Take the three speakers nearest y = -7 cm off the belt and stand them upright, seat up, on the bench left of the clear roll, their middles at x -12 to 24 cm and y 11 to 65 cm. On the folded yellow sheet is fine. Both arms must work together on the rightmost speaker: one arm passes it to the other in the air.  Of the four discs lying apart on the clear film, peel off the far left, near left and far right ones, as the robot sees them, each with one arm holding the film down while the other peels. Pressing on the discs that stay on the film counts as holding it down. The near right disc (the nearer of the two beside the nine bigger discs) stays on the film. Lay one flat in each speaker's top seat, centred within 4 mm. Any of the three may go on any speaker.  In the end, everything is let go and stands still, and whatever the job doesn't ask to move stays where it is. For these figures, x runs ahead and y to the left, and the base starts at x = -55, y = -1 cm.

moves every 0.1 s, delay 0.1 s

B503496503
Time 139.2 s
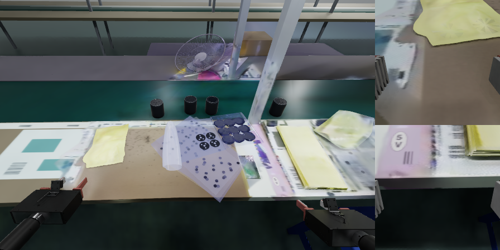C543 R600640318500565576600500500070e615618196 L399641338500541591600500500070e398624199 E500543

L501498502 B507493504
L501498502 B510489504
B513487505
B514487506
B514487506
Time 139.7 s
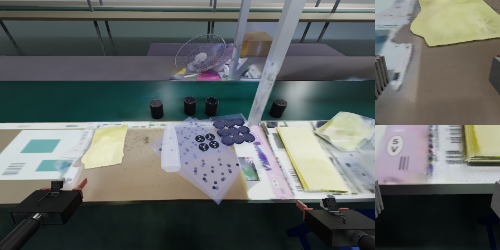C543 R603643315499565576600500501070e618620193 L402644334500541591600500500070e402627196 E500543

B514487506
B514487506
B513487506
B513486506
B513486506
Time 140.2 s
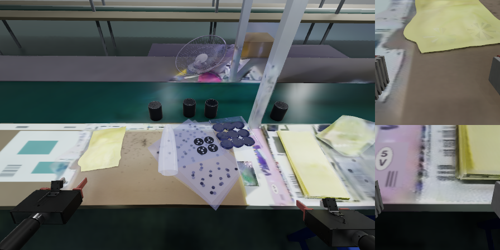C543 R603646313499565576600500501070e618623192 L402647332500541591600500500070e402629193 E500543

B514486506
B514487506
B514487506
B514487505
B514487505
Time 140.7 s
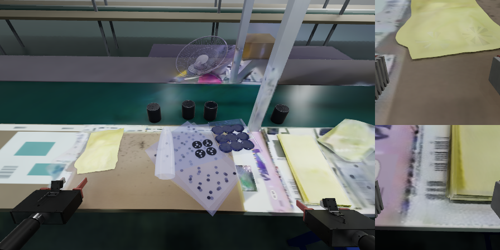C543 R603646315500565576600500500070e617623193 L402647336501541591600500499070e400629198 E500543

B514487506
B513487506
B513486506
B513486506
B514486506
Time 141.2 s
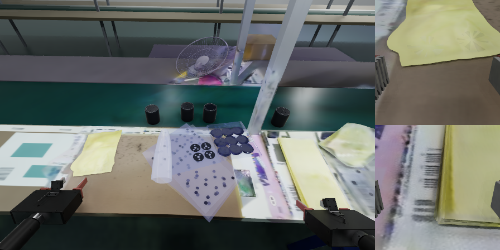C543 R599646310500565576600500500070e613623188 L398647332501541591600500499070e397629193 E500543

B514487506
B514487506
B514487506
B513487506
B513487505
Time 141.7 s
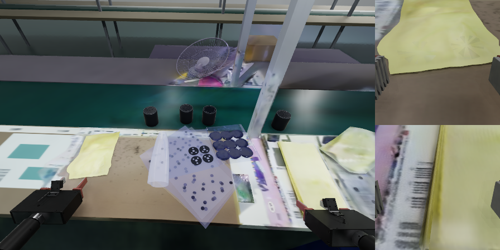C543 R601646313500565576600500500070e615623191 L400647334501541591600500499070e399629196 E500543

B513487506
B514487506
B514486506
B514486506
B514486505
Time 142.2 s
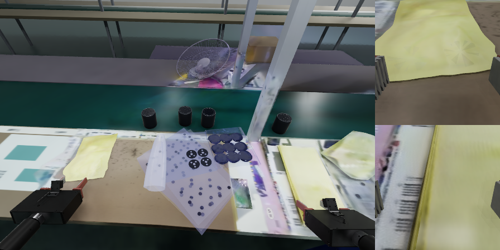C543 R596647312500565576600500500070e610625191 L395648333500541591600500500070e394631194 E500543

B513487506
B513487506
B513487506
B514487506
B514486506
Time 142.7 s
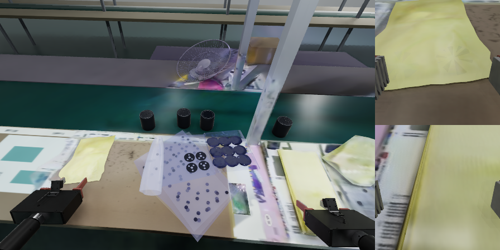C543 R602646313499565576600500501070e617624191 L401647333500541591600500500070e401630194 E500543

B514486505
B514486506
B513487506
B513487506
B513487506
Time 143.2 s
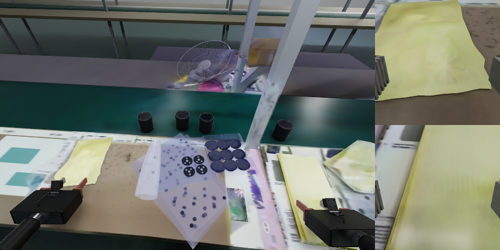C543 R602645315499565576600500502070e618622193 L401646333499541591600500501070e402628194 E500543

B514487506
B514486505
B514486505
B514486506
B513487506
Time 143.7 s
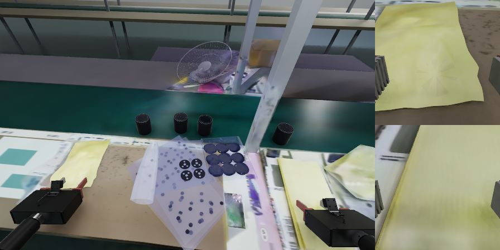C543 R604650312500565576600500501070e619627190 L403651332500541591600500500070e402633193 E500543

B513487506
B513487506
B513487506
B514486506
B514486506
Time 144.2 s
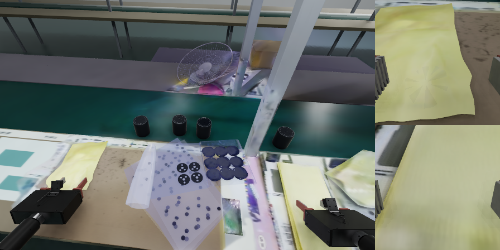C543 R602645313501565576600500499070e615622191 L401646336501541591600500498070e398628197 E500543

B514486506
B514487506
B513487505
B513487505
B513487506
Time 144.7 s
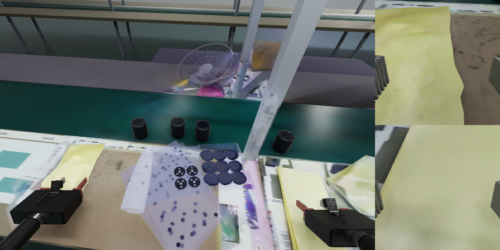C543 R602646315500565576600500501070e616623193 L400647335500541591600500500070e400629197 E500543

B514486506
B514486506
B514486506
B513487506
B513487506
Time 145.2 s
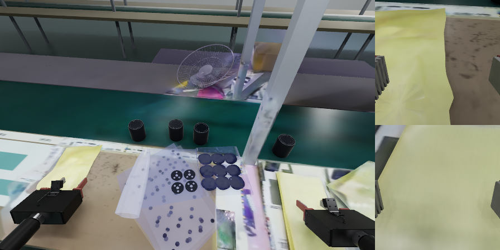C543 R599649317499565576600500501070e614626195 L398650336500541591600500500070e398632198 E500543

B513487506
B513487506
B514486505
B510490504
B507493502
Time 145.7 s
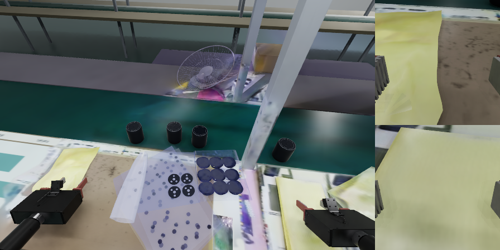C543 R603646315499565576600500501070e618623193 L402647333499541591600500501070e402629194 E500543

hold
hold
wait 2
R492499503 L502499502
R483498505499499500500 L503498504
R466494511497497500500 L507496509499502500500
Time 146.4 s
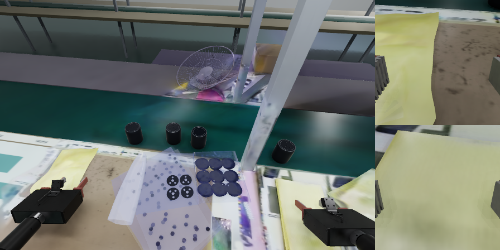C543 R600646315499566576600499502070e613627198 L402646333500541591600500500070e401630197 E500543

R452492517496496499500 L510494513
R445489521497495500500 L513490519499503500500
R442489521496495500500 L516488523499504500500e489513536
R440489521496495500500 L519486526499504501500
R440488522496495500500 L520486527498504501500
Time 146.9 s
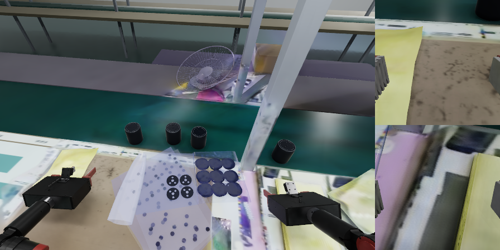C543 R574642323494571570600499509070e595638223 L409642343505543590600500495070e399635209 E500543

R440489521496495500500 L520487528498504500500
R440489520496495500500 L520489528499504500500
R440489520496495499500 L520490529499504500500
R440489520496495499500 L521492529499504500500
R441489522497496500500 L521493529499504500500
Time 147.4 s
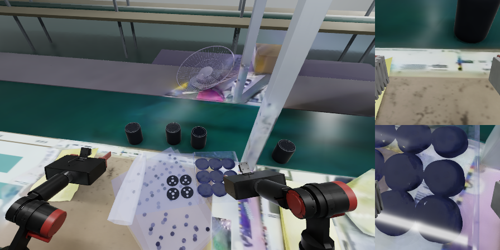C543 R538637335489578562598498520070e569634249 L421636359512546588599500486070e398639235 E500543

R442489524498496500500 L521495529498505500500e497496541
R449492534504500501500 L520497527498504501500e497495537
R456493543510504501500 L518498525499503501500
R474497548517509501500 L515498521499503500500
R491499551522513503500 L513498519499503500500
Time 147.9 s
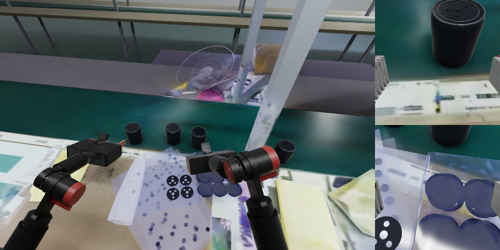C543 R514633353489571569599498517070e557626259 L431636372518549585598500480070e398638251 E500543

R499503542519511502500 L510499515
R502503534516509501500 L508499511499502500500
R501501522511506500500 L506499507
R500500513506503500500 L503499505
R500500506503502500500 L501500502
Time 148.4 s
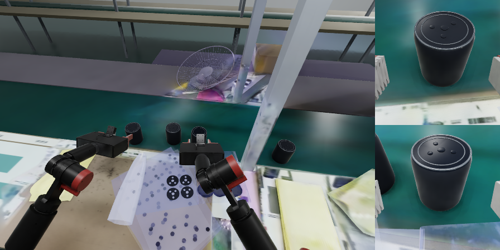C543 R513635371501548588600500499070e559627259 L435636378521551584597500476070e399636259 E500543

hold
hold
hold
hold
R501506504 L502505503
R501512508 L504510507
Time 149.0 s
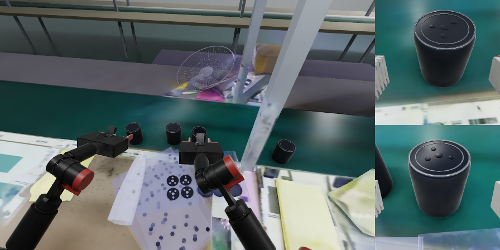C543 R514635372502547588600500498070e559627260 L436636379521551584597500476070e399636260 E500543

R501523515 L507519514
R502533521 L509526520
R503527523 L508520522
R502518525 L507512522
R501510523 L506506520
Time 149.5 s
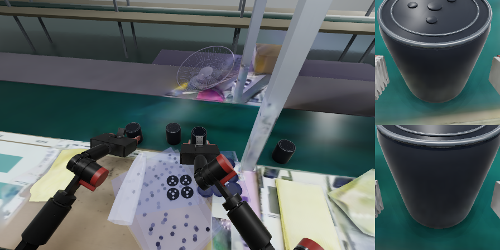C543 R514648382502547588600500498070e561626265 L440646388521551583597500476070e402635263 E500543

R501506519 L505503518
R500503515 L504503514
R500502512 L503502510
R500500506 L501501505
hold
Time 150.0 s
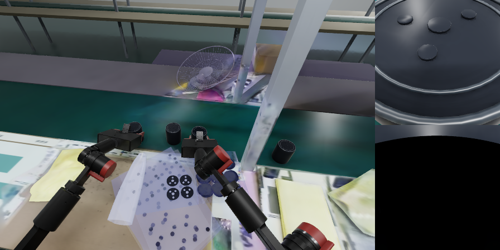C543 R515651390502547588600499498070e561623272 L442648395521551584597500476070e405633269 E500543

hold
hold
R500500500500499500487 L500500500500500500486
R500500500500499500487 L500499500500500500486
R499500500500500500488 L500499500500500500487
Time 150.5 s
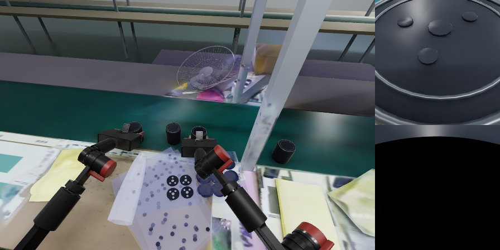C543 R514651390502547588600500498070e561623272 L442648396521551584597500476070e405632269 E500543

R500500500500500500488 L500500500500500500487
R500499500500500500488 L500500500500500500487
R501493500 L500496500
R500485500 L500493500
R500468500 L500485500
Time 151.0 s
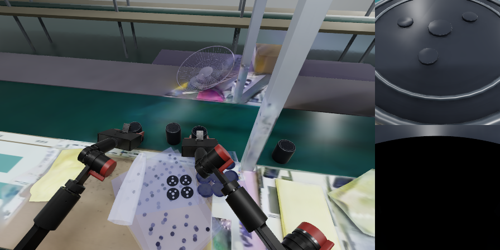C543 R515649390502547588600499498070e561622272 L442648395521551583597500476070e404632269 E500543

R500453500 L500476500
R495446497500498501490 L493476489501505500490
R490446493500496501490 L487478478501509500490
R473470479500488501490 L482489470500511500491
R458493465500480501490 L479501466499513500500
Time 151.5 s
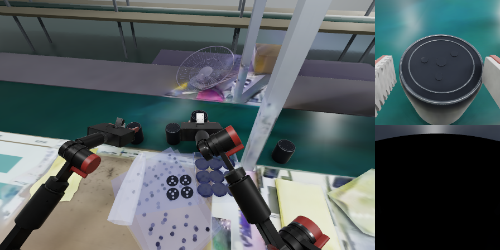C543 R511625387497547588600499504070e558619274 L439636389529550582594500467059e395631269 E500543

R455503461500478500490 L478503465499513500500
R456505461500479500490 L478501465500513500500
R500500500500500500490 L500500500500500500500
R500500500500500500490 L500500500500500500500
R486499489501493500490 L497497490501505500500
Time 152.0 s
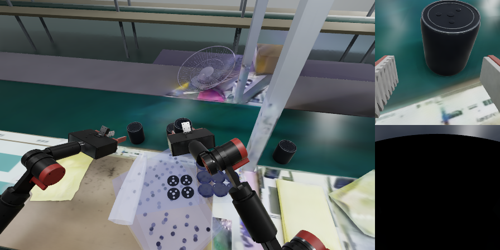C543 R497624375475547584595498530070e560624268 L434636377544549575587499451057e375628261 E500543

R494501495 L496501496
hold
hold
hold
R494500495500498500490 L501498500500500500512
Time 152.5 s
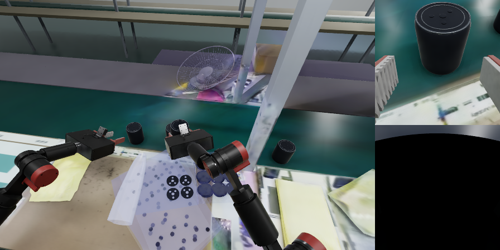C543 R490623374473547584595499531070e554623267 L427634379545550574586499449057e366625264 E500543

R488500489500495500490 L501496501500500500512
R475501478500488500490 L502493503500500500505
R464503469500483500490 L503490504
R460504465499481500490 L505493506
R458504464499480500490 L507497507
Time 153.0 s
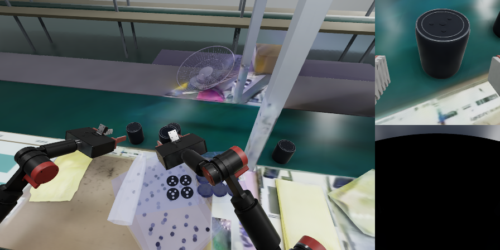C543 R477624363456548576587499550070e556624266 L428631380545550574586499449069e366624266 E500543

R465503469500483501490 L505502506
R472502475500487501490 L503506504500501500500
R482501484500492500490 L503505502
R489500490500495500490 L502502501
R495500496 L500501501
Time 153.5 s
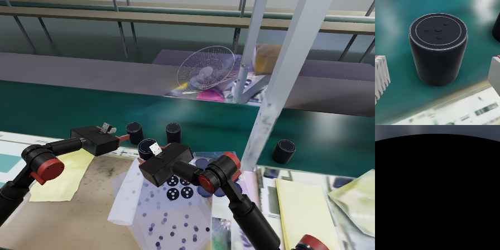C543 R462626350439548563572500570070e557625266 L430632382545550574585499448069e368624268 E500543

hold
hold
hold
L502505503
L504510507
L508520514
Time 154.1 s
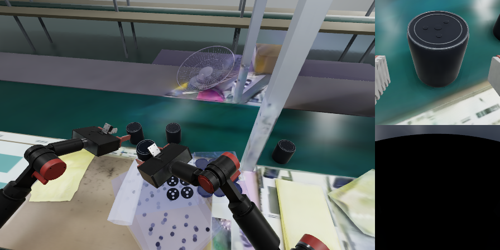C543 R461626349438548562571500571070e557625266 L431634383545550574585499448069e370625269 E500543

L512528520499500501500
L513522521
L513513521
L511507519
L509504516
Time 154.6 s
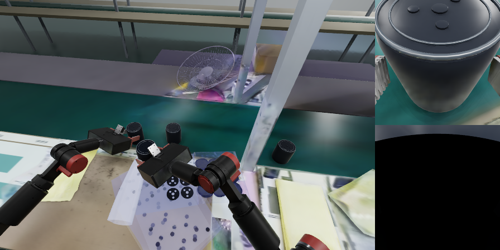C543 R461626349438548562571500571070e557625266 L437645393545551573585500448069e377625274 E500543

L507501513
L506501510
L503501505
hold
hold
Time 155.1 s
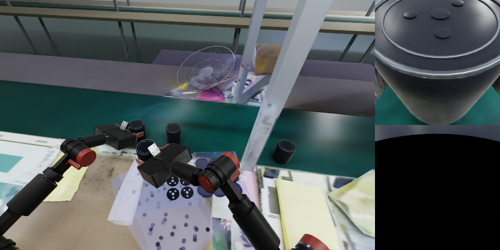C543 R461626349438548562571500571070e557625266 L440645399545550574585500448070e380623279 E500543

hold
L501500502
L503500504
L503500504
L502499503
hold
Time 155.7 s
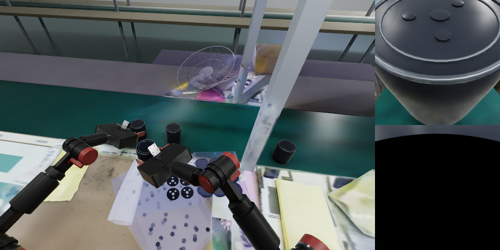C543 R461626349438548562571500571070e557625266 L441645400545551574585500448070e381623280 E500543

hold
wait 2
L501500502
L502501504
L503500504
L502499504
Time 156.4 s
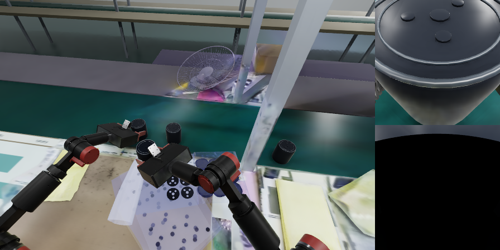C543 R461626349438548562571500571070e557625266 L441646401545551574585500448070e382623281 E500543

L501500502
hold
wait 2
L501502503
L503505505
L504506505
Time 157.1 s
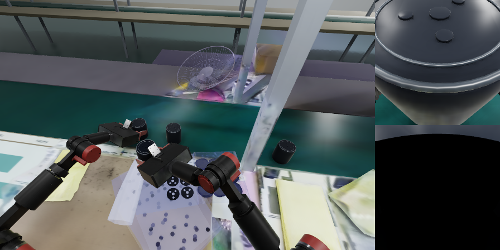C543 R461626349438548562571500571070e557625266 L442647403545551574585500448070e383622282 E500543

L503506505
L502502503
hold
hold
hold
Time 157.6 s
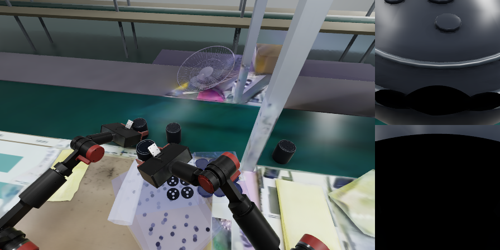C543 R461626349438548562571500571070e557625266 L443649404545551573585500448070e384622283 E500543

hold
L500500500500500500487
L500500500500500500487
L500500500500500500487
hold
hold
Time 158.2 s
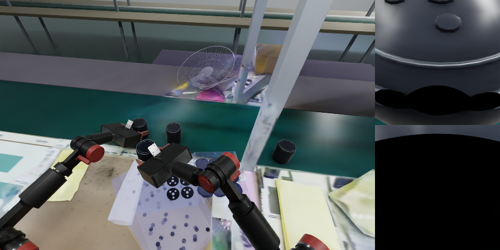C543 R461626349438548562571500571070e557625266 L443649404545551573585500448070e384622284 E500543

L500493500
L500486500
L498471499
L498457498
L487466480501502500490
L476480463501503500490
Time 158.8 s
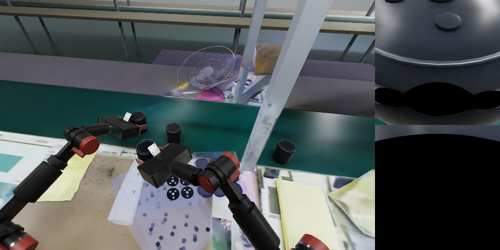C543 R461626350438548562571500571070e557625266 L443635402546551573585499447070e381620284 E500543

L471494455500503500490
L469502453499504500490
L469503452500504500490
L469504451500504500490
L476517462499503500490
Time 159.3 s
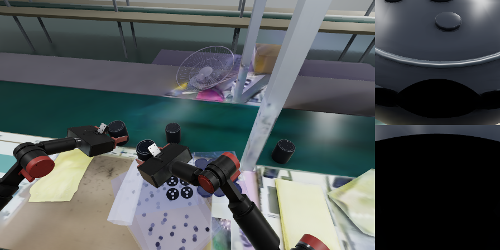C543 R461626349438548562571500571070e557625266 L425632375552550569580499441070e361621265 E500543

L482532472
L491532485
L498530496
L500519500
L500512500
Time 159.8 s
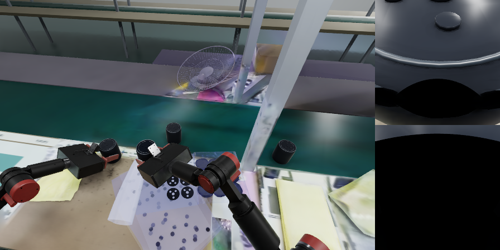C543 R461626349438548562571500571070e557625266 L420646368552551568580499440070e354621252 E500543

L500505500
hold
hold
hold
L500500500500501500514
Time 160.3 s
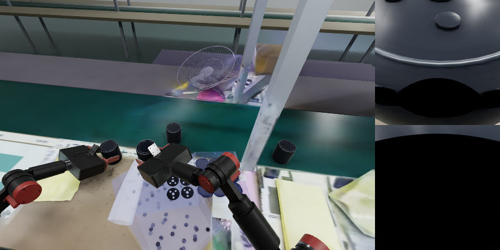C543 R461626349438548562571500571070e557625266 L420647368552551569580500440070e355621252 E500543

hold
hold
hold
hold
L496498495
L492495489
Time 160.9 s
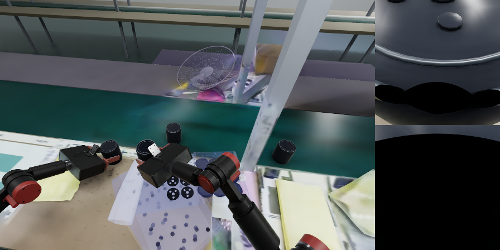C543 R461626349438548562571500571070e557625266 L420647368553550568579499439070e354621251 E500543

L488490483
L485487479
L489469485
L494452492
L510450491500507502500
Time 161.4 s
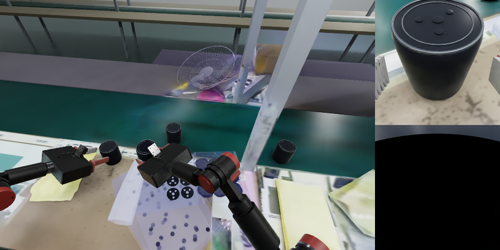C543 R461626349438548562571500571070e557625266 L414633360553550568580498439070e345613249 E500543

L524455487499514504500
L537465484497520505500
L547475481497524506500
L549477481497524505500
L547479482497523505500
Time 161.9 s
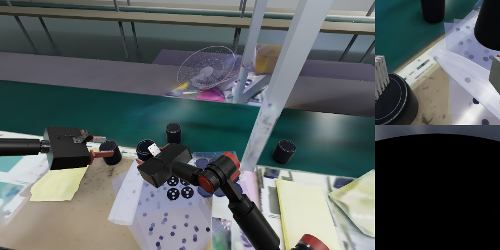C543 R461626349438548562571500571070e557625266 L432617351568558545555501416070e339599266 E500543

L539481485498520504500
L531483489498516503500
L521490493498510502500
L513493496499506501500
L506497497500503501500
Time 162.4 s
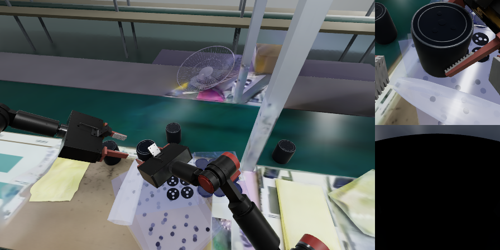C543 R461626350438548562571500571070e557625266 L449609344574564522528500404070e346593285 E500543

L501499499
hold
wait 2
L508503502
L516505505
L524510508
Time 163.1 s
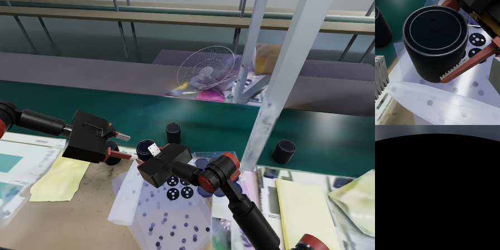C543 R461626350438548562571500571070e557625266 L453610344574564520527500404070e350594288 E500543

L530515510
L525514507
L517512505
L512510503
L510508502
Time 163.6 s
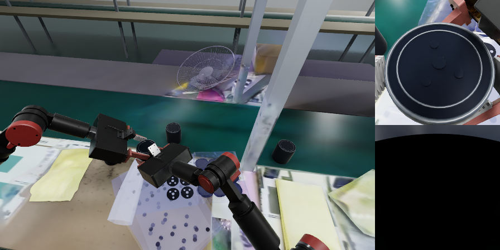C543 R461626350438548562571500571070e557625266 L464616348574564521527500404070e359599293 E500543

L505504502
hold
hold
hold
L500500500500500500486
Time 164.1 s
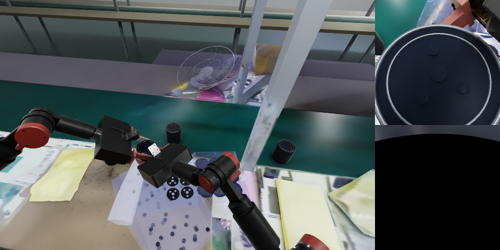C543 R461626350438548562571500571070e557625266 L466618349574564520527500404070e361600293 E500543

L500500500500500500486
L500501500500500500488
L500500500500500500488
L500500500500500500488
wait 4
R500500500500500500514
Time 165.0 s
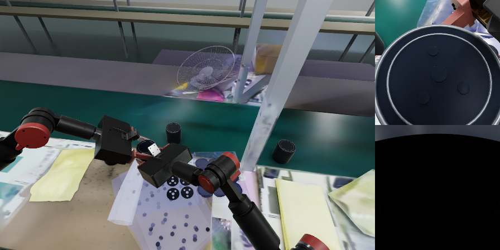C543 R461626350438548562571500571070e557625266 L466618349574564521527500404069e361600293 E500543

hold
hold
hold
hold
R503500496
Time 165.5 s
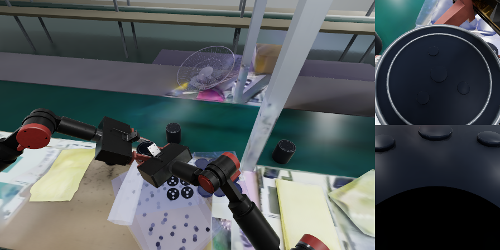C543 R461626349438548562571500571071e558626265 L466619348574565520527499404069e361600293 E500543

R507500493
R515500487
R521501481
R528503481499499498500 L492501498500499500490
R534505483498498497500 L483501497500497500490
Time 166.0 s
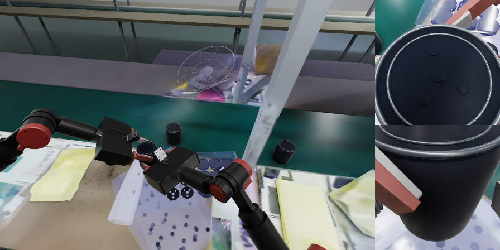C543 R468624343437547562570499571071e562629262 L465619348574565520527499404069e359600292 E500543

R541507488496497495500 L465504494500493500490
R546509492494495493500 L450507491500490500490
R547509495494495493500 L441508492499490500490
R547508495495496493500 L438507493499490500490
R548508494495495493500 L437506496499491501490
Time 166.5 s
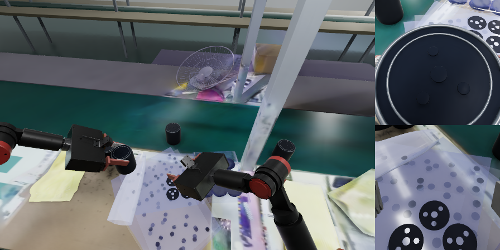C543 R491629337439559552564499576071e576632263 L442621345570564531541499409069e344599276 E500543

R548508494494495493500 L437505500499493501490
R542510495495496494500 L449519502500494500490
R537513496496497495500 L461535501499496500490
R524517498497498497500 L480538499
R511520499499499498500 L496535500
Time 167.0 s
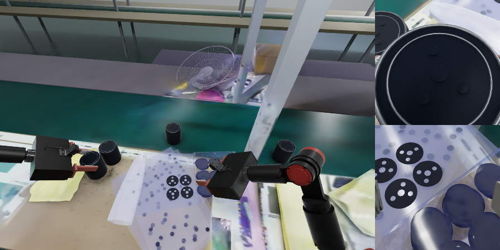C543 R513634334442570542558499581071e589632266 L415631346566565538550500413069e332593257 E500543

R505516499 L501524499
R501510499 L501515499
R500504500 L501507500
L501501500
hold
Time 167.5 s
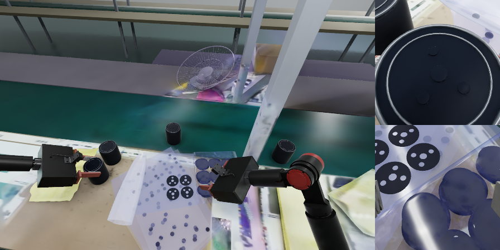C543 R515640333443571541558499582071e592633262 L415639346566564538550499414069e333597254 E500543

hold
L499501500500500500514
hold
hold
hold
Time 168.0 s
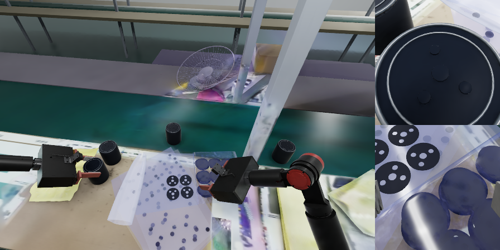C543 R515640333443571541558499582071e592633262 L415640346566564538550499414070e333597254 E500543

hold
L494497496
L488495492
L482490489
L478485486
L493472495500498499500
L510460506500497499500
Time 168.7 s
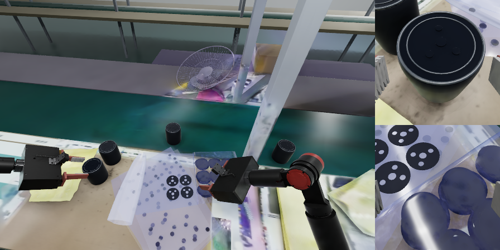C543 R515640333443571541558499582071e592633262 L407634342566564539551499414070e330593250 E500543

L530473520502495499500
L545491531504493498500
L550496533504494497500
L551495534504494497500
L552498534504494497500
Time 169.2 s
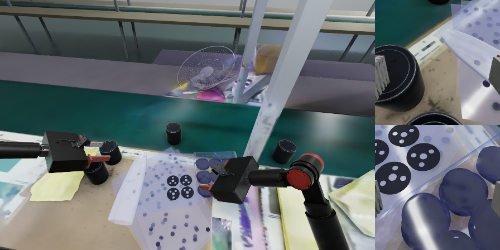C543 R515640333443571541558499582071e592633262 L427625354564560548561499421070e338599264 E500543

L551501534504493497500
L552505532503493497500
L552507532503494497500
L549509531503494497500
L548510530502493497500
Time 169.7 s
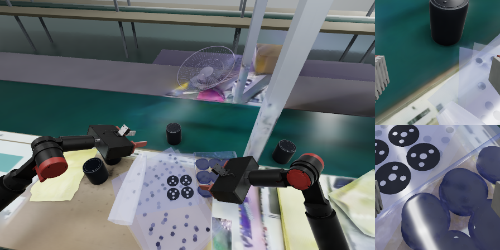C543 R515640333443571541558499582071e592633262 L454628372559554560571500430070e367617279 E500543

L541508524502494498500
L534506519502496498500
L523504513501497498500
L513501508
L506501504
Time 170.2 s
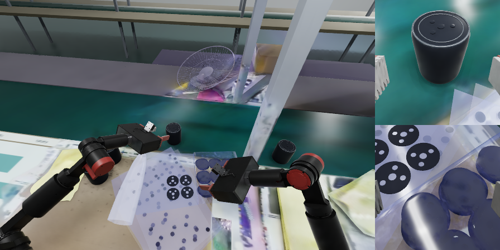C543 R515640333443571541558499582071e592633262 L472632383555551566577499436070e388623283 E500543

hold
hold
hold
R500500500500500500460 L503505503
R500500500500500500460 L506509506
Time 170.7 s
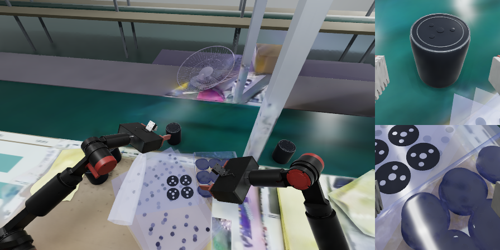C543 R515640333443571541558499582066e592633262 L473633384555550566577499436070e390623284 E500543

R500500500500500500460 L512517513
R500500500500500500460 L517524519
R500500500499500500464 L516519518
R500500500500500500476 L514512516
R500500500500500500488 L512509515
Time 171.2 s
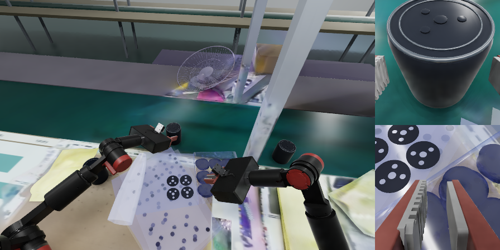C543 R515640333443571541558500582006e592633262 L480643392555551566577499436070e397622286 E500543

L511508513
L509505510
L507505508
L504502504
hold
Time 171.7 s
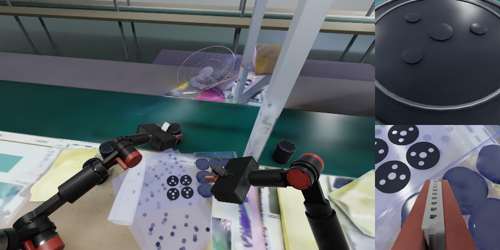C543 R515640333443571541558500582000e592633262 L485646397555551566577500436070e402620290 E500543

hold
hold
L500500500500500500486
L500500500500500500486
L500500500500500500487
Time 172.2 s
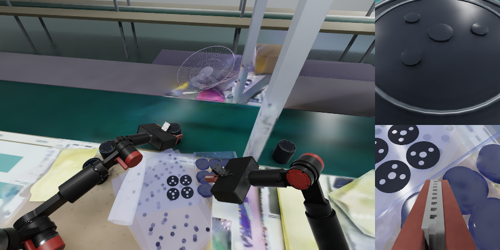C543 R515640333443571541558500582000e592633262 L485646397555551566577500436070e403619290 E500543

L500500500500500500487
L500500500500500500487
L500492500
L500485500
L498468498
L496454495500501500490
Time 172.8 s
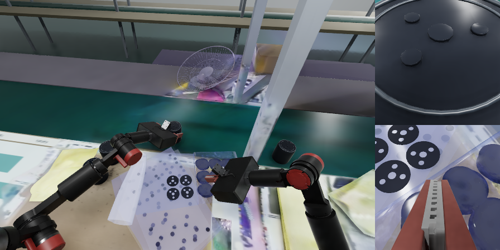C543 R515640333443571541558500582000e592633262 L485642397555551566577499436070e401619291 E500543

L484464478501507500490
L472478461501512500490
L467493454499514500490
L465501452499514500490
R500505496 L464502452500514500490
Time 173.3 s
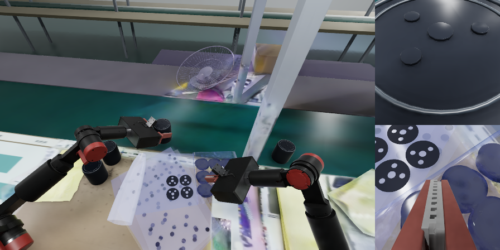C543 R515640333443571541558500582000e592633262 L473627380567550555563500423070e380616289 E500543

R500509493 L464502451500515500490
R500512494 L463502452499514501490
R500514497 L465501452499514500490
R500513499 L465501451499514500490
R500510499 L464502451499513500490
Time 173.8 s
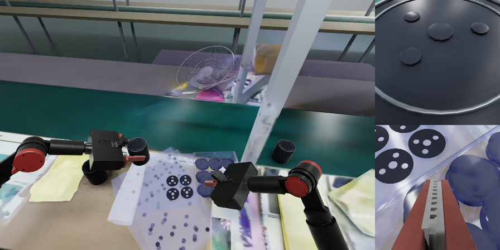C543 R515645331443571541558500582000e593635258 L454628353580550533539500408070e349606275 E500543

R500505500 L464502451499514500490
L465501451499514500490
L460500457499509500490
L455502462498504500490
L448503476498495500490
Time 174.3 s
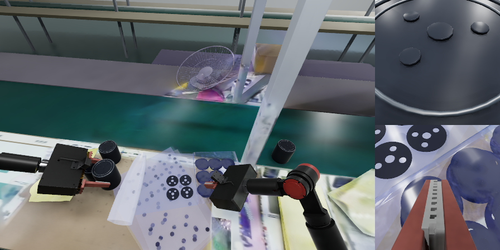C543 R515647331443571541558500582000e594635256 L430627327586550514516500401070e332593255 E500543

L443503488499487500490
L453519493499487501490
L465535495498489500490
L482535498499494499490e512524481
L496532499
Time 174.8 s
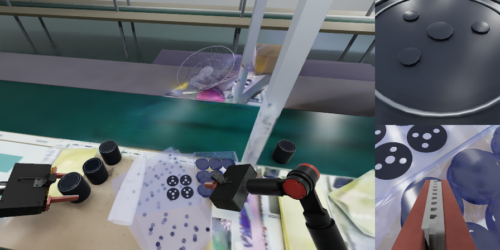C543 R515647331443571540558500582000e594635256 L409636324581550530534500406070e329591234 E500543

L501521500
L501512500
L500505500
hold
hold
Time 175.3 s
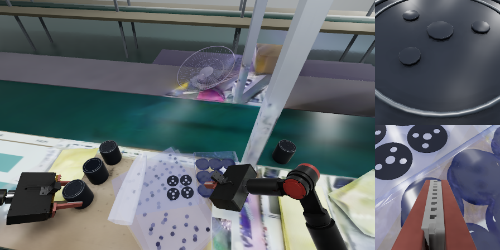C543 R515647331443571541558500582000e594635256 L408645323581550530535499406070e331596233 E500543

hold
hold
L500500501500500500514
hold
hold
hold
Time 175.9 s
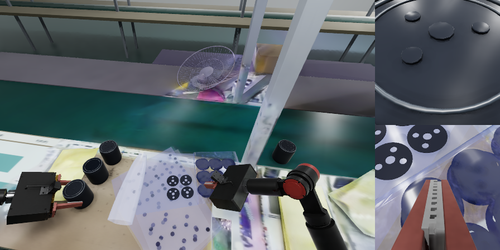C543 R515647331443571541558500582000e594635256 L409645323581550530535499406070e331596233 E500543

hold
L493498497
L486495494
L481489492498500503500
L476484491497500506500
L484474493494500515500
L492464496491500523500
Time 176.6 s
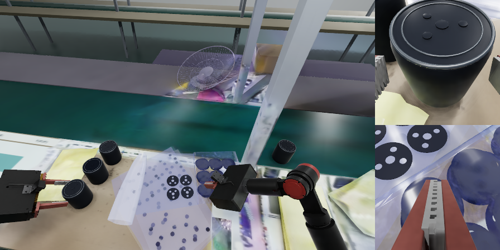C543 R515647331443571540558500582000e594635256 L399636320574561528537498407070e329584235 E500543

L511469498490499524500e482440540
L526478501489495523500e489422560
L542490504491493519500
L555504504491491515500
L558505503491491514500e564397597
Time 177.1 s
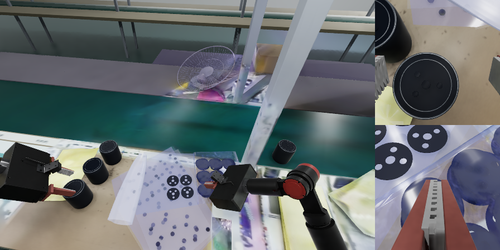C543 R515647331443571541558500582000e594635256 L415626322543588520551495414070e333546264 E500543

L559505504491491513500e590409589
R500501499 L559504505492491514500
R501502499 L559506504491491514500
R501504500 L559508503491491512500
R501505500 L558509503492490511500
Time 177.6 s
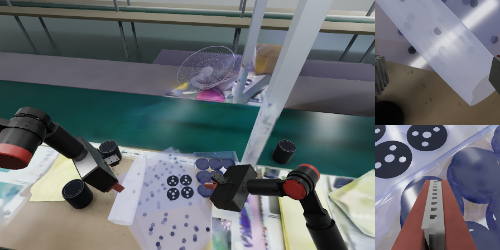C543 R515648331443571541558500582000e594635256 L445628325520597512567496426070e375514298 E500543

R501506499 L558515502493493510500
R500506500 L558520502493494508500e571529520
R500505500 L554524502494496507500e563536515
R500504499 L552526501496498505500
R501504499 L538528501497498504500
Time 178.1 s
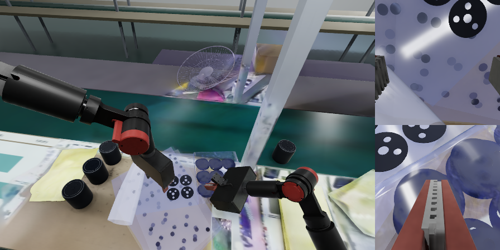C543 R515650331443571541558500582000e595635254 L475637327503600502576499435070e414524309 E500543

R501504499 L524528500498499503500
R501503499 L511521499
R501503499 L502515499
R501502499 L500508500
R501502499
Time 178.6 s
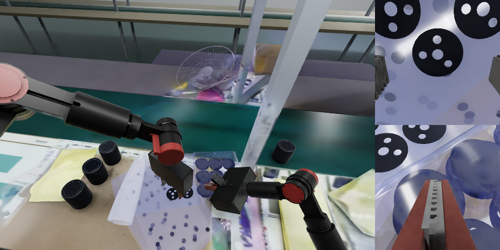C543 R515650331442570541558500582000e595636253 L485648327500600500577500436070e428535310 E500543

R501502499
R501502499
R501502499
hold
R501502499
R501502499
R501502499
R501502499
R501502499
R501502499
R501502499
R501502499 L500505501500500500483
L500510501500500500483
R501501500 L501513501499500500492
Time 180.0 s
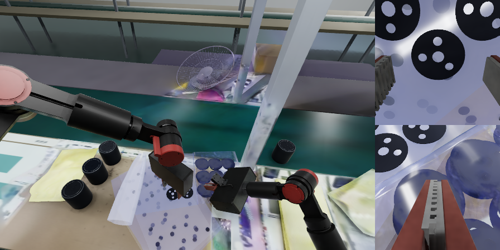C543 R515650331442570542558499582000e595636253 L485650327500600500577500436059e428536310 E500543

L501515501
R500501499 L500512500
L500508500
L500503500
hold
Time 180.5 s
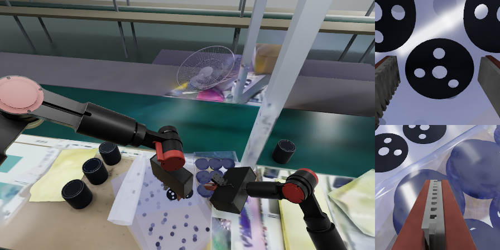C543 R515650331442570541558499582000e595636253 L485655327500600499577500437055e430541311 E500543

hold
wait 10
L500500500500500500486
R501502499 L500500500500500500486
L501500500500500500493
L500500500500500500495
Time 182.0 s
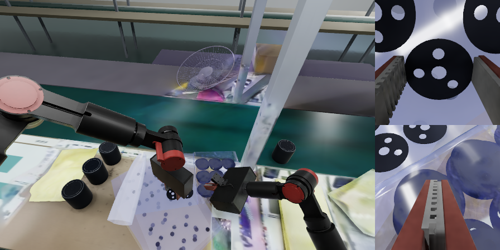C543 R515650331442570541558499582000e595636253 L485655328500600499577500437045e430540311 E500543

L500500500500500500495
hold
L500495500500500500506
L500490500
L497480500
L493472500
L480465500
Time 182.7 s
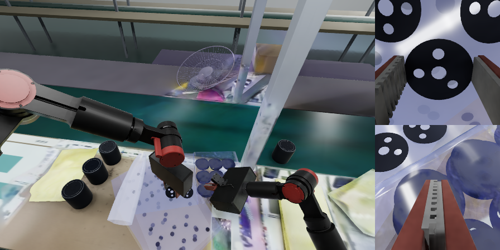C543 R515650331442570541558499582000e595636253 L484648327499600499577500436045e425535310 E500543

L467460498
L455469499
L447481498
L444485498e443485497
L444485497e440490494
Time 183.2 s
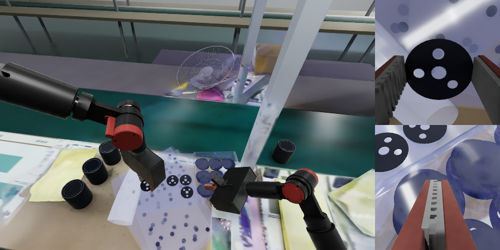C543 R515650331442570541558499582000e595636253 L462634326500600499577499436045e406522309 E500543

L444485497
L444486498
L444486498
L444486497
L445490497
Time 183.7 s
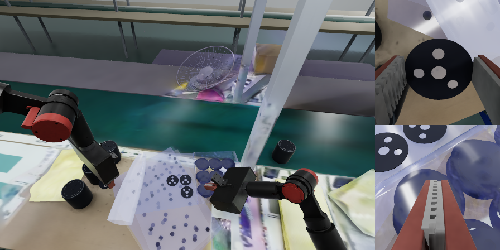C543 R515650331442570541558499582000e595636253 L431627324500600499577499436045e376518302 E500543

L446494497
L457503497
L468512498
L479511499
L489507500
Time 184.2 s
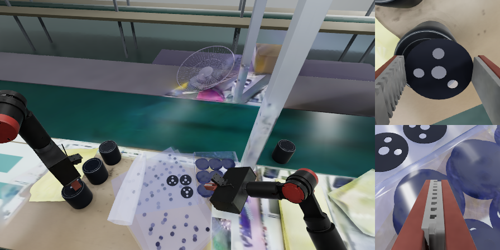C543 R515650331442570541558499582000e595636253 L407629323500600499577500437045e354522291 E500543

L495503500
Le496505499
Le497504500
hold
hold
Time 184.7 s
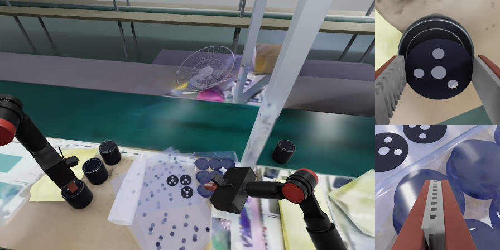C543 R515650331442570541558499582000e595636253 L406630322500600499577500436045e352524291 E500543

hold
L500506501
L499512501
L499512501
L500510500
L500506500
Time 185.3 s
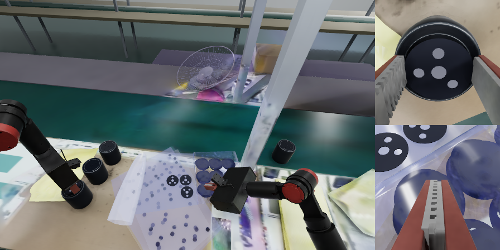C543 R515650331442570541558499582000e595636253 L406633323500600499577500436045e352526292 E500543

hold
hold
hold
L500500500500500500514
L500500500500500500508
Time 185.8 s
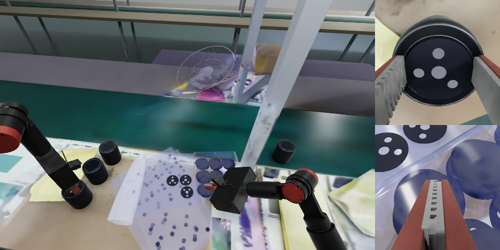C543 R515650331442570541558499582000e595636253 L406634323500600499577499437048e352527292 E500543

hold
hold
hold
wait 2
L500492500
L500484500
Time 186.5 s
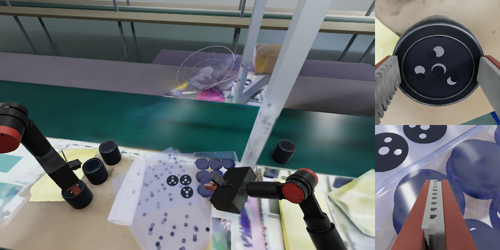C543 R515650331442570541558499582000e595636253 L405634323500600499577499436054e353526293 E500543

L520484504
L539487508
L551496510
L557504511
L558506511
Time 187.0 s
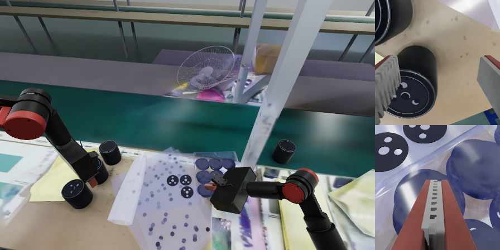C543 R515650331442570541558499582000e595636253 L423629327500600499578500437054e367521299 E500543

L558506511
L559506511
L559507510
L559507510
L559507511
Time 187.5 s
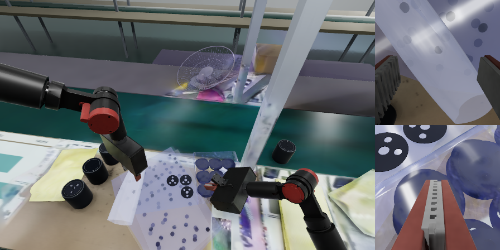C543 R515650331442570541558499582000e595636253 L455631334500600500578500437054e398524310 E500543

L559509511
L558512509500501500500
L554520509e551536500
L551527508e550544496
L539529504
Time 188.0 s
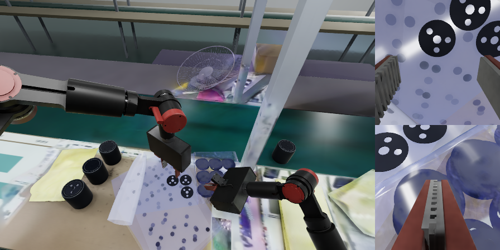C543 R515650331442570541558499582000e595636253 L486638340500600500577500436054e425538311 E500543

L529528502
L515521501
L504515498
L500507499
hold
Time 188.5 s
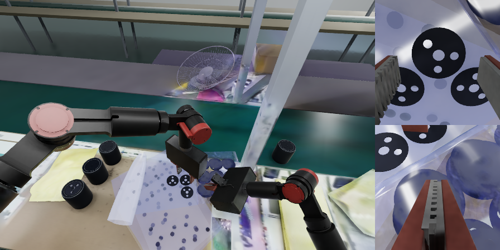C543 R515650331442570541558499582000e595636253 L496649341500600499577500436054e439552308 E500543

hold
hold
L501505501
L501509501
L501511500
L501512500
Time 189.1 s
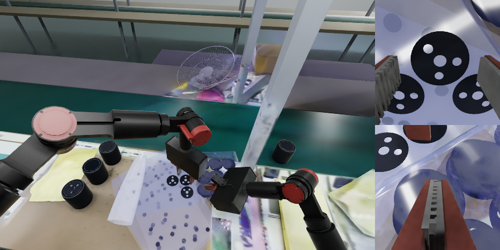C543 R515650331442570541558499582000e595636253 L496653341500600499577500436054e440554308 E500543

L501510500
L500507500
L500503500
hold
hold
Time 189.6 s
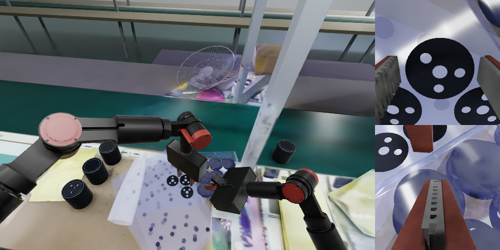C543 R515650331442570541558499582000e595636253 L497655341500600499577500437053e440556308 E500543

hold
L500500500500501500487
L500501500500501500487
L501501500500500500493
L500500500500500500495
L500500500500500500495
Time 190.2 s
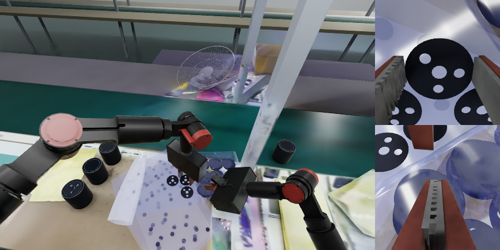C543 R515650331442570541558499582000e595636253 L497655341500600499577500436046e441557307 E500543

L500500500501499500495
L500495500500500500505
L501490500
L496479499
L492469501
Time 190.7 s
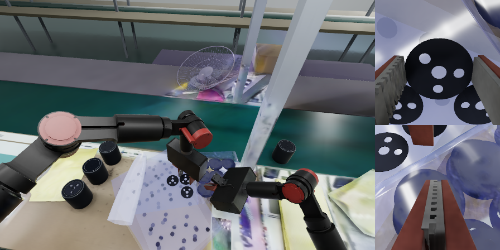C543 R515650331442570541558499582000e595636253 L496653341499600499577500436045e439554308 E500543

L477463502
L462461502
L450470504
L443482503
L440485503
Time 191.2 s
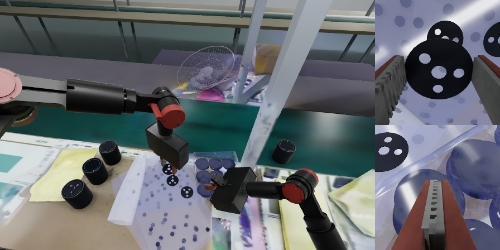C543 R515650331442570541558499582000e595636253 L478636341500600499576500435045e420537312 E500543

L441486503e439487501
L441486503e440491497
L441486503
L441486502
L441487502
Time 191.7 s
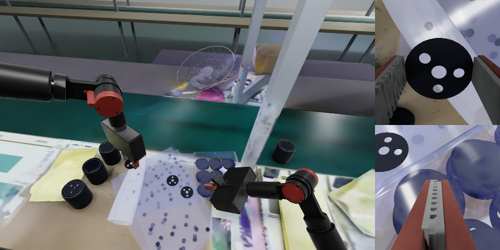C543 R515650331442570541558499582000e595636253 L446629343500600499576500435045e389530311 E500543

L442490502
L443493502
L453503502
L464512501
L477511500
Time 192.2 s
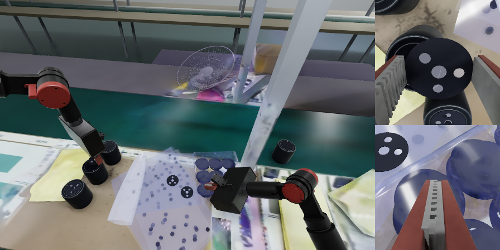C543 R515650331442570541558499582000e595636253 L418626344500600500577500436045e366530304 E500543

L487508500
L495504500
hold
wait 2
L499507502
L499513503
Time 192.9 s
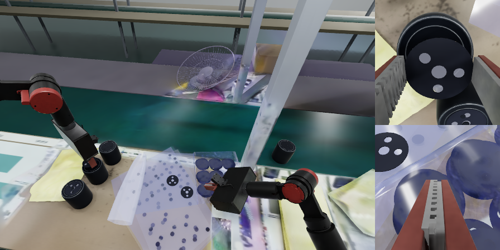C543 R515650331442570541558499582000e595636253 L413630344500600499577500436045e362532302 E500543

L500513501
L500510501
L500505500
hold
hold
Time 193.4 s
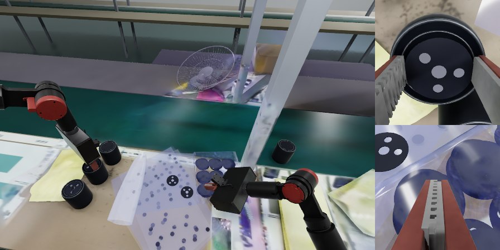C543 R515650331442570541558499582000e595636253 L412635345500600499577500436045e362535303 E500543

hold
L500500500500500500514
L500500500501500500508
hold
hold
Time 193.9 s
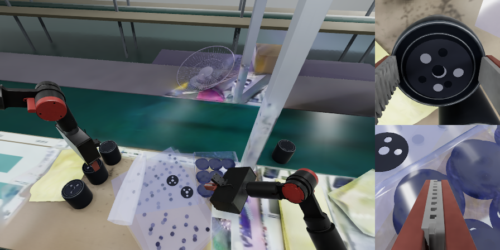C543 R515650331442570541558499582000e595636253 L413635345500600500577500436055e362535303 E500543

hold
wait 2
L500493500
L499486500
L516485500
L534486499
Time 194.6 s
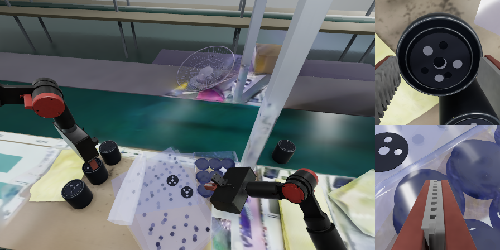C543 R515650331442570541558499582000e595636253 L415631344499600500577500436054e366533304 E500543

L547495498
L554505497
L557508496
L557507497
L557507497
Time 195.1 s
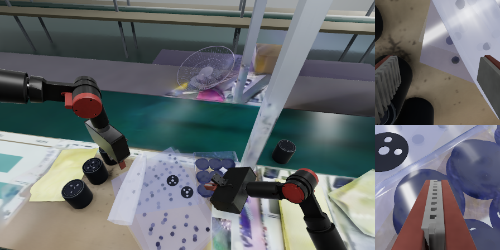C543 R515650331442570541558499582000e595636253 L440631344499600500577501436054e384531310 E500543

L557508496
L556511496
L555514496
L551522496
L546528496
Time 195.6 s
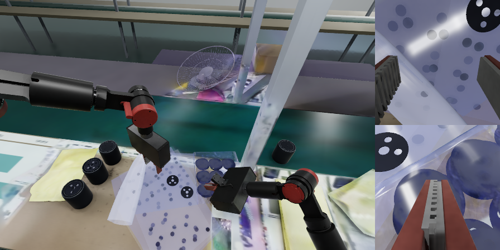C543 R515650331442570541558499582000e595636253 L470637342500600501577501436054e410536314 E500543

L535527496
L525525497
L513518498
L503513498
L500507500
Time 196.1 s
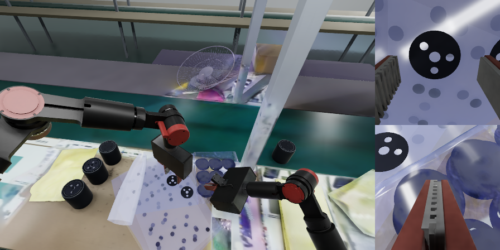C543 R515650331442570541558499582000e595636253 L485649340500600500576500436054e426547313 E500543

hold
hold
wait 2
L499504500
L499508499500499500500
L499511499
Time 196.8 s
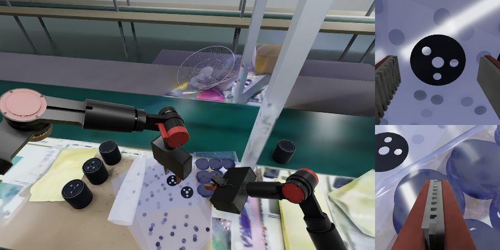C543 R515650331442570541558499582000e595636253 L484651341500600500577500436054e426548313 E500543

L499512500
L499509500
L499506500
L500503500
hold
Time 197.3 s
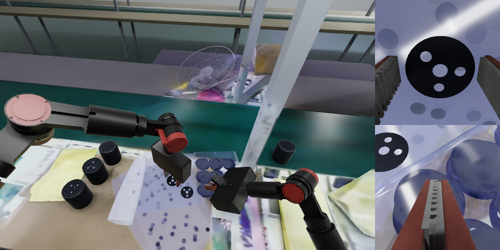C543 R515650331442570541558499582000e595636253 L484655341500600500577500437054e426551313 E500543

hold
hold
L500500500499500500487
L500501500499500500487
L500501500500500500493
L500500500500500500496
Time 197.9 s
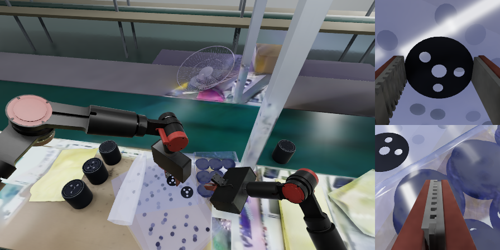C543 R515650331442570541558499582000e595636253 L484655341500600499577500436045e426551313 E500543

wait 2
L500495500500500500506
L500490500
L496480502
L493470503
L480463508
L467460513
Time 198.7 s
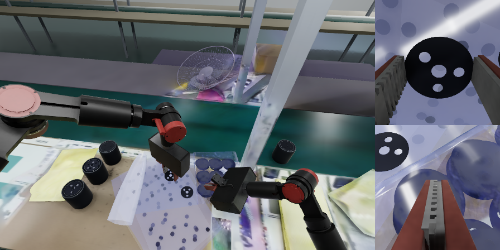C543 R515650331442570541558499582000e595636253 L481645342500600499577500436045e422545314 E500543

L456469518
L448480520
L446482520
L446483520
R499494501 L446484520
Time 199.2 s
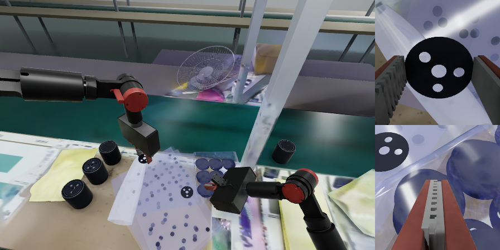C543 R515650331442570541558499582000e595635254 L453631352500600499577499436045e399536314 E500543

R498488502 L446484520e459500495
R504476500 L447487520e462503494
R510466499 L448491519
R515468498 L458503515
R517472497 L467512512
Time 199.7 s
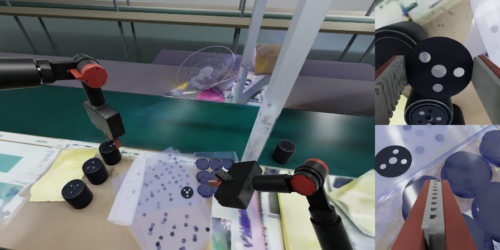C543 R518641330443572540557500582000e595634259 L428625362500600499577500436045e382536312 E500543

R512481498 L479512507
R507488499 L488508504
R504494499 L495504502
hold
hold
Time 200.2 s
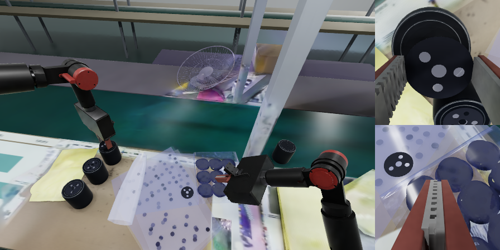C543 R523633329443572540557500582000e596632263 L420630365500600499577500436045e378539312 E500543

hold
R499500500500500501540 L499506503
R499500500500499501540 L499511506
R500500500500500500540 L499511505
R500500500500500500540 L500510502
R500500500500500500537 L500506501
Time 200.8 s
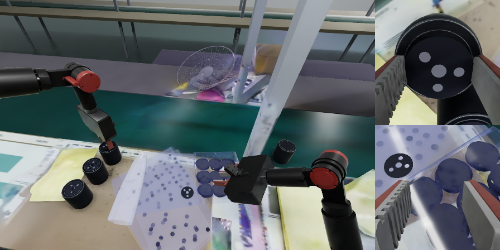C543 R523633330442571540557500582039e596632263 L419633367500600499577499436045e379542312 E500543

R500500500500500500525
R500500500500500500513
hold
hold
hold
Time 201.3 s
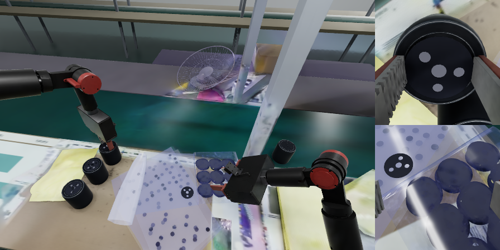C543 R523633330442571540557500582070e596632263 L419634367500600499577499437045e379542313 E500543

L500500500500500500525
L500500500500500500525
L500500500500500500516
hold
hold
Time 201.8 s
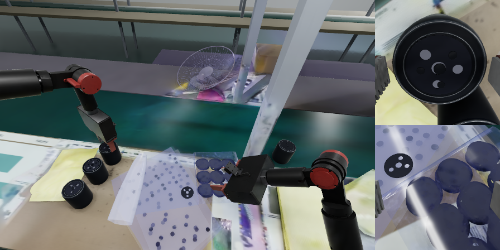C543 R523633330442571540557500582070e596632263 L419634367500600499577499436069e379542313 E500543

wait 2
L500492500
L500484500
L492472498
L484462497
L476469496
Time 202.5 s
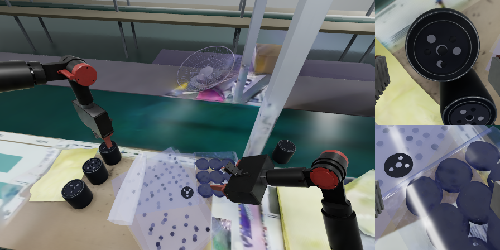C543 R523633330442571540557500582070e596632263 L417626366499600499577500436069e377539311 E500543

L470480494
L477489495
L486494497
L494497499
hold
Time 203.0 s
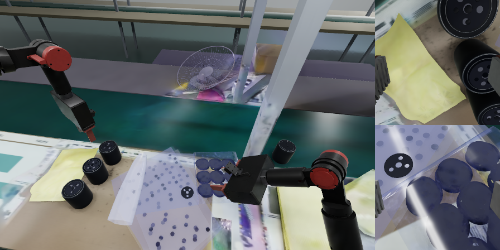C543 R523633330442571540557500582070e596632263 L406617364500600499577499437069e369534307 E500543

hold
hold
hold
hold
hold
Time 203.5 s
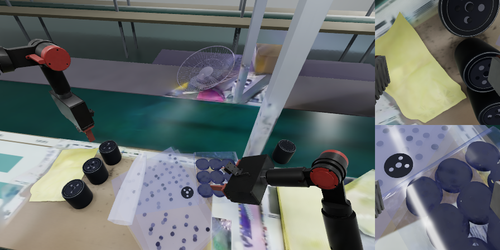C543 R523633330442571540557500582070e596632263 L406617364500600499577499437069e369534307 E500543

hold
hold
hold
hold
hold
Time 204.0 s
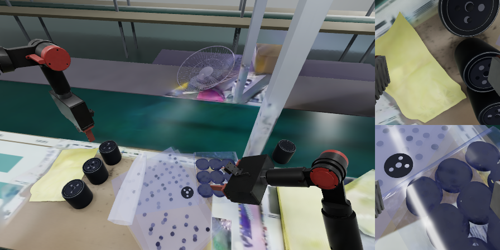C543 R523633330442571540557500582070e596632263 L406617364500600499577499437069e369534307 E500543

hold
hold
hold
hold
hold
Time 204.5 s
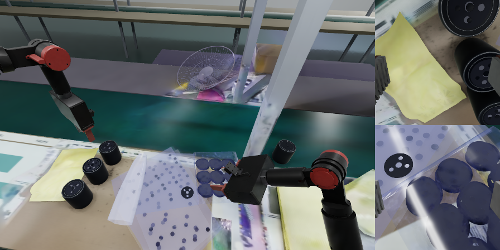C543 R523633330442571540557500582070e596632263 L406617364500600499577499437069e369534307 E500543

done
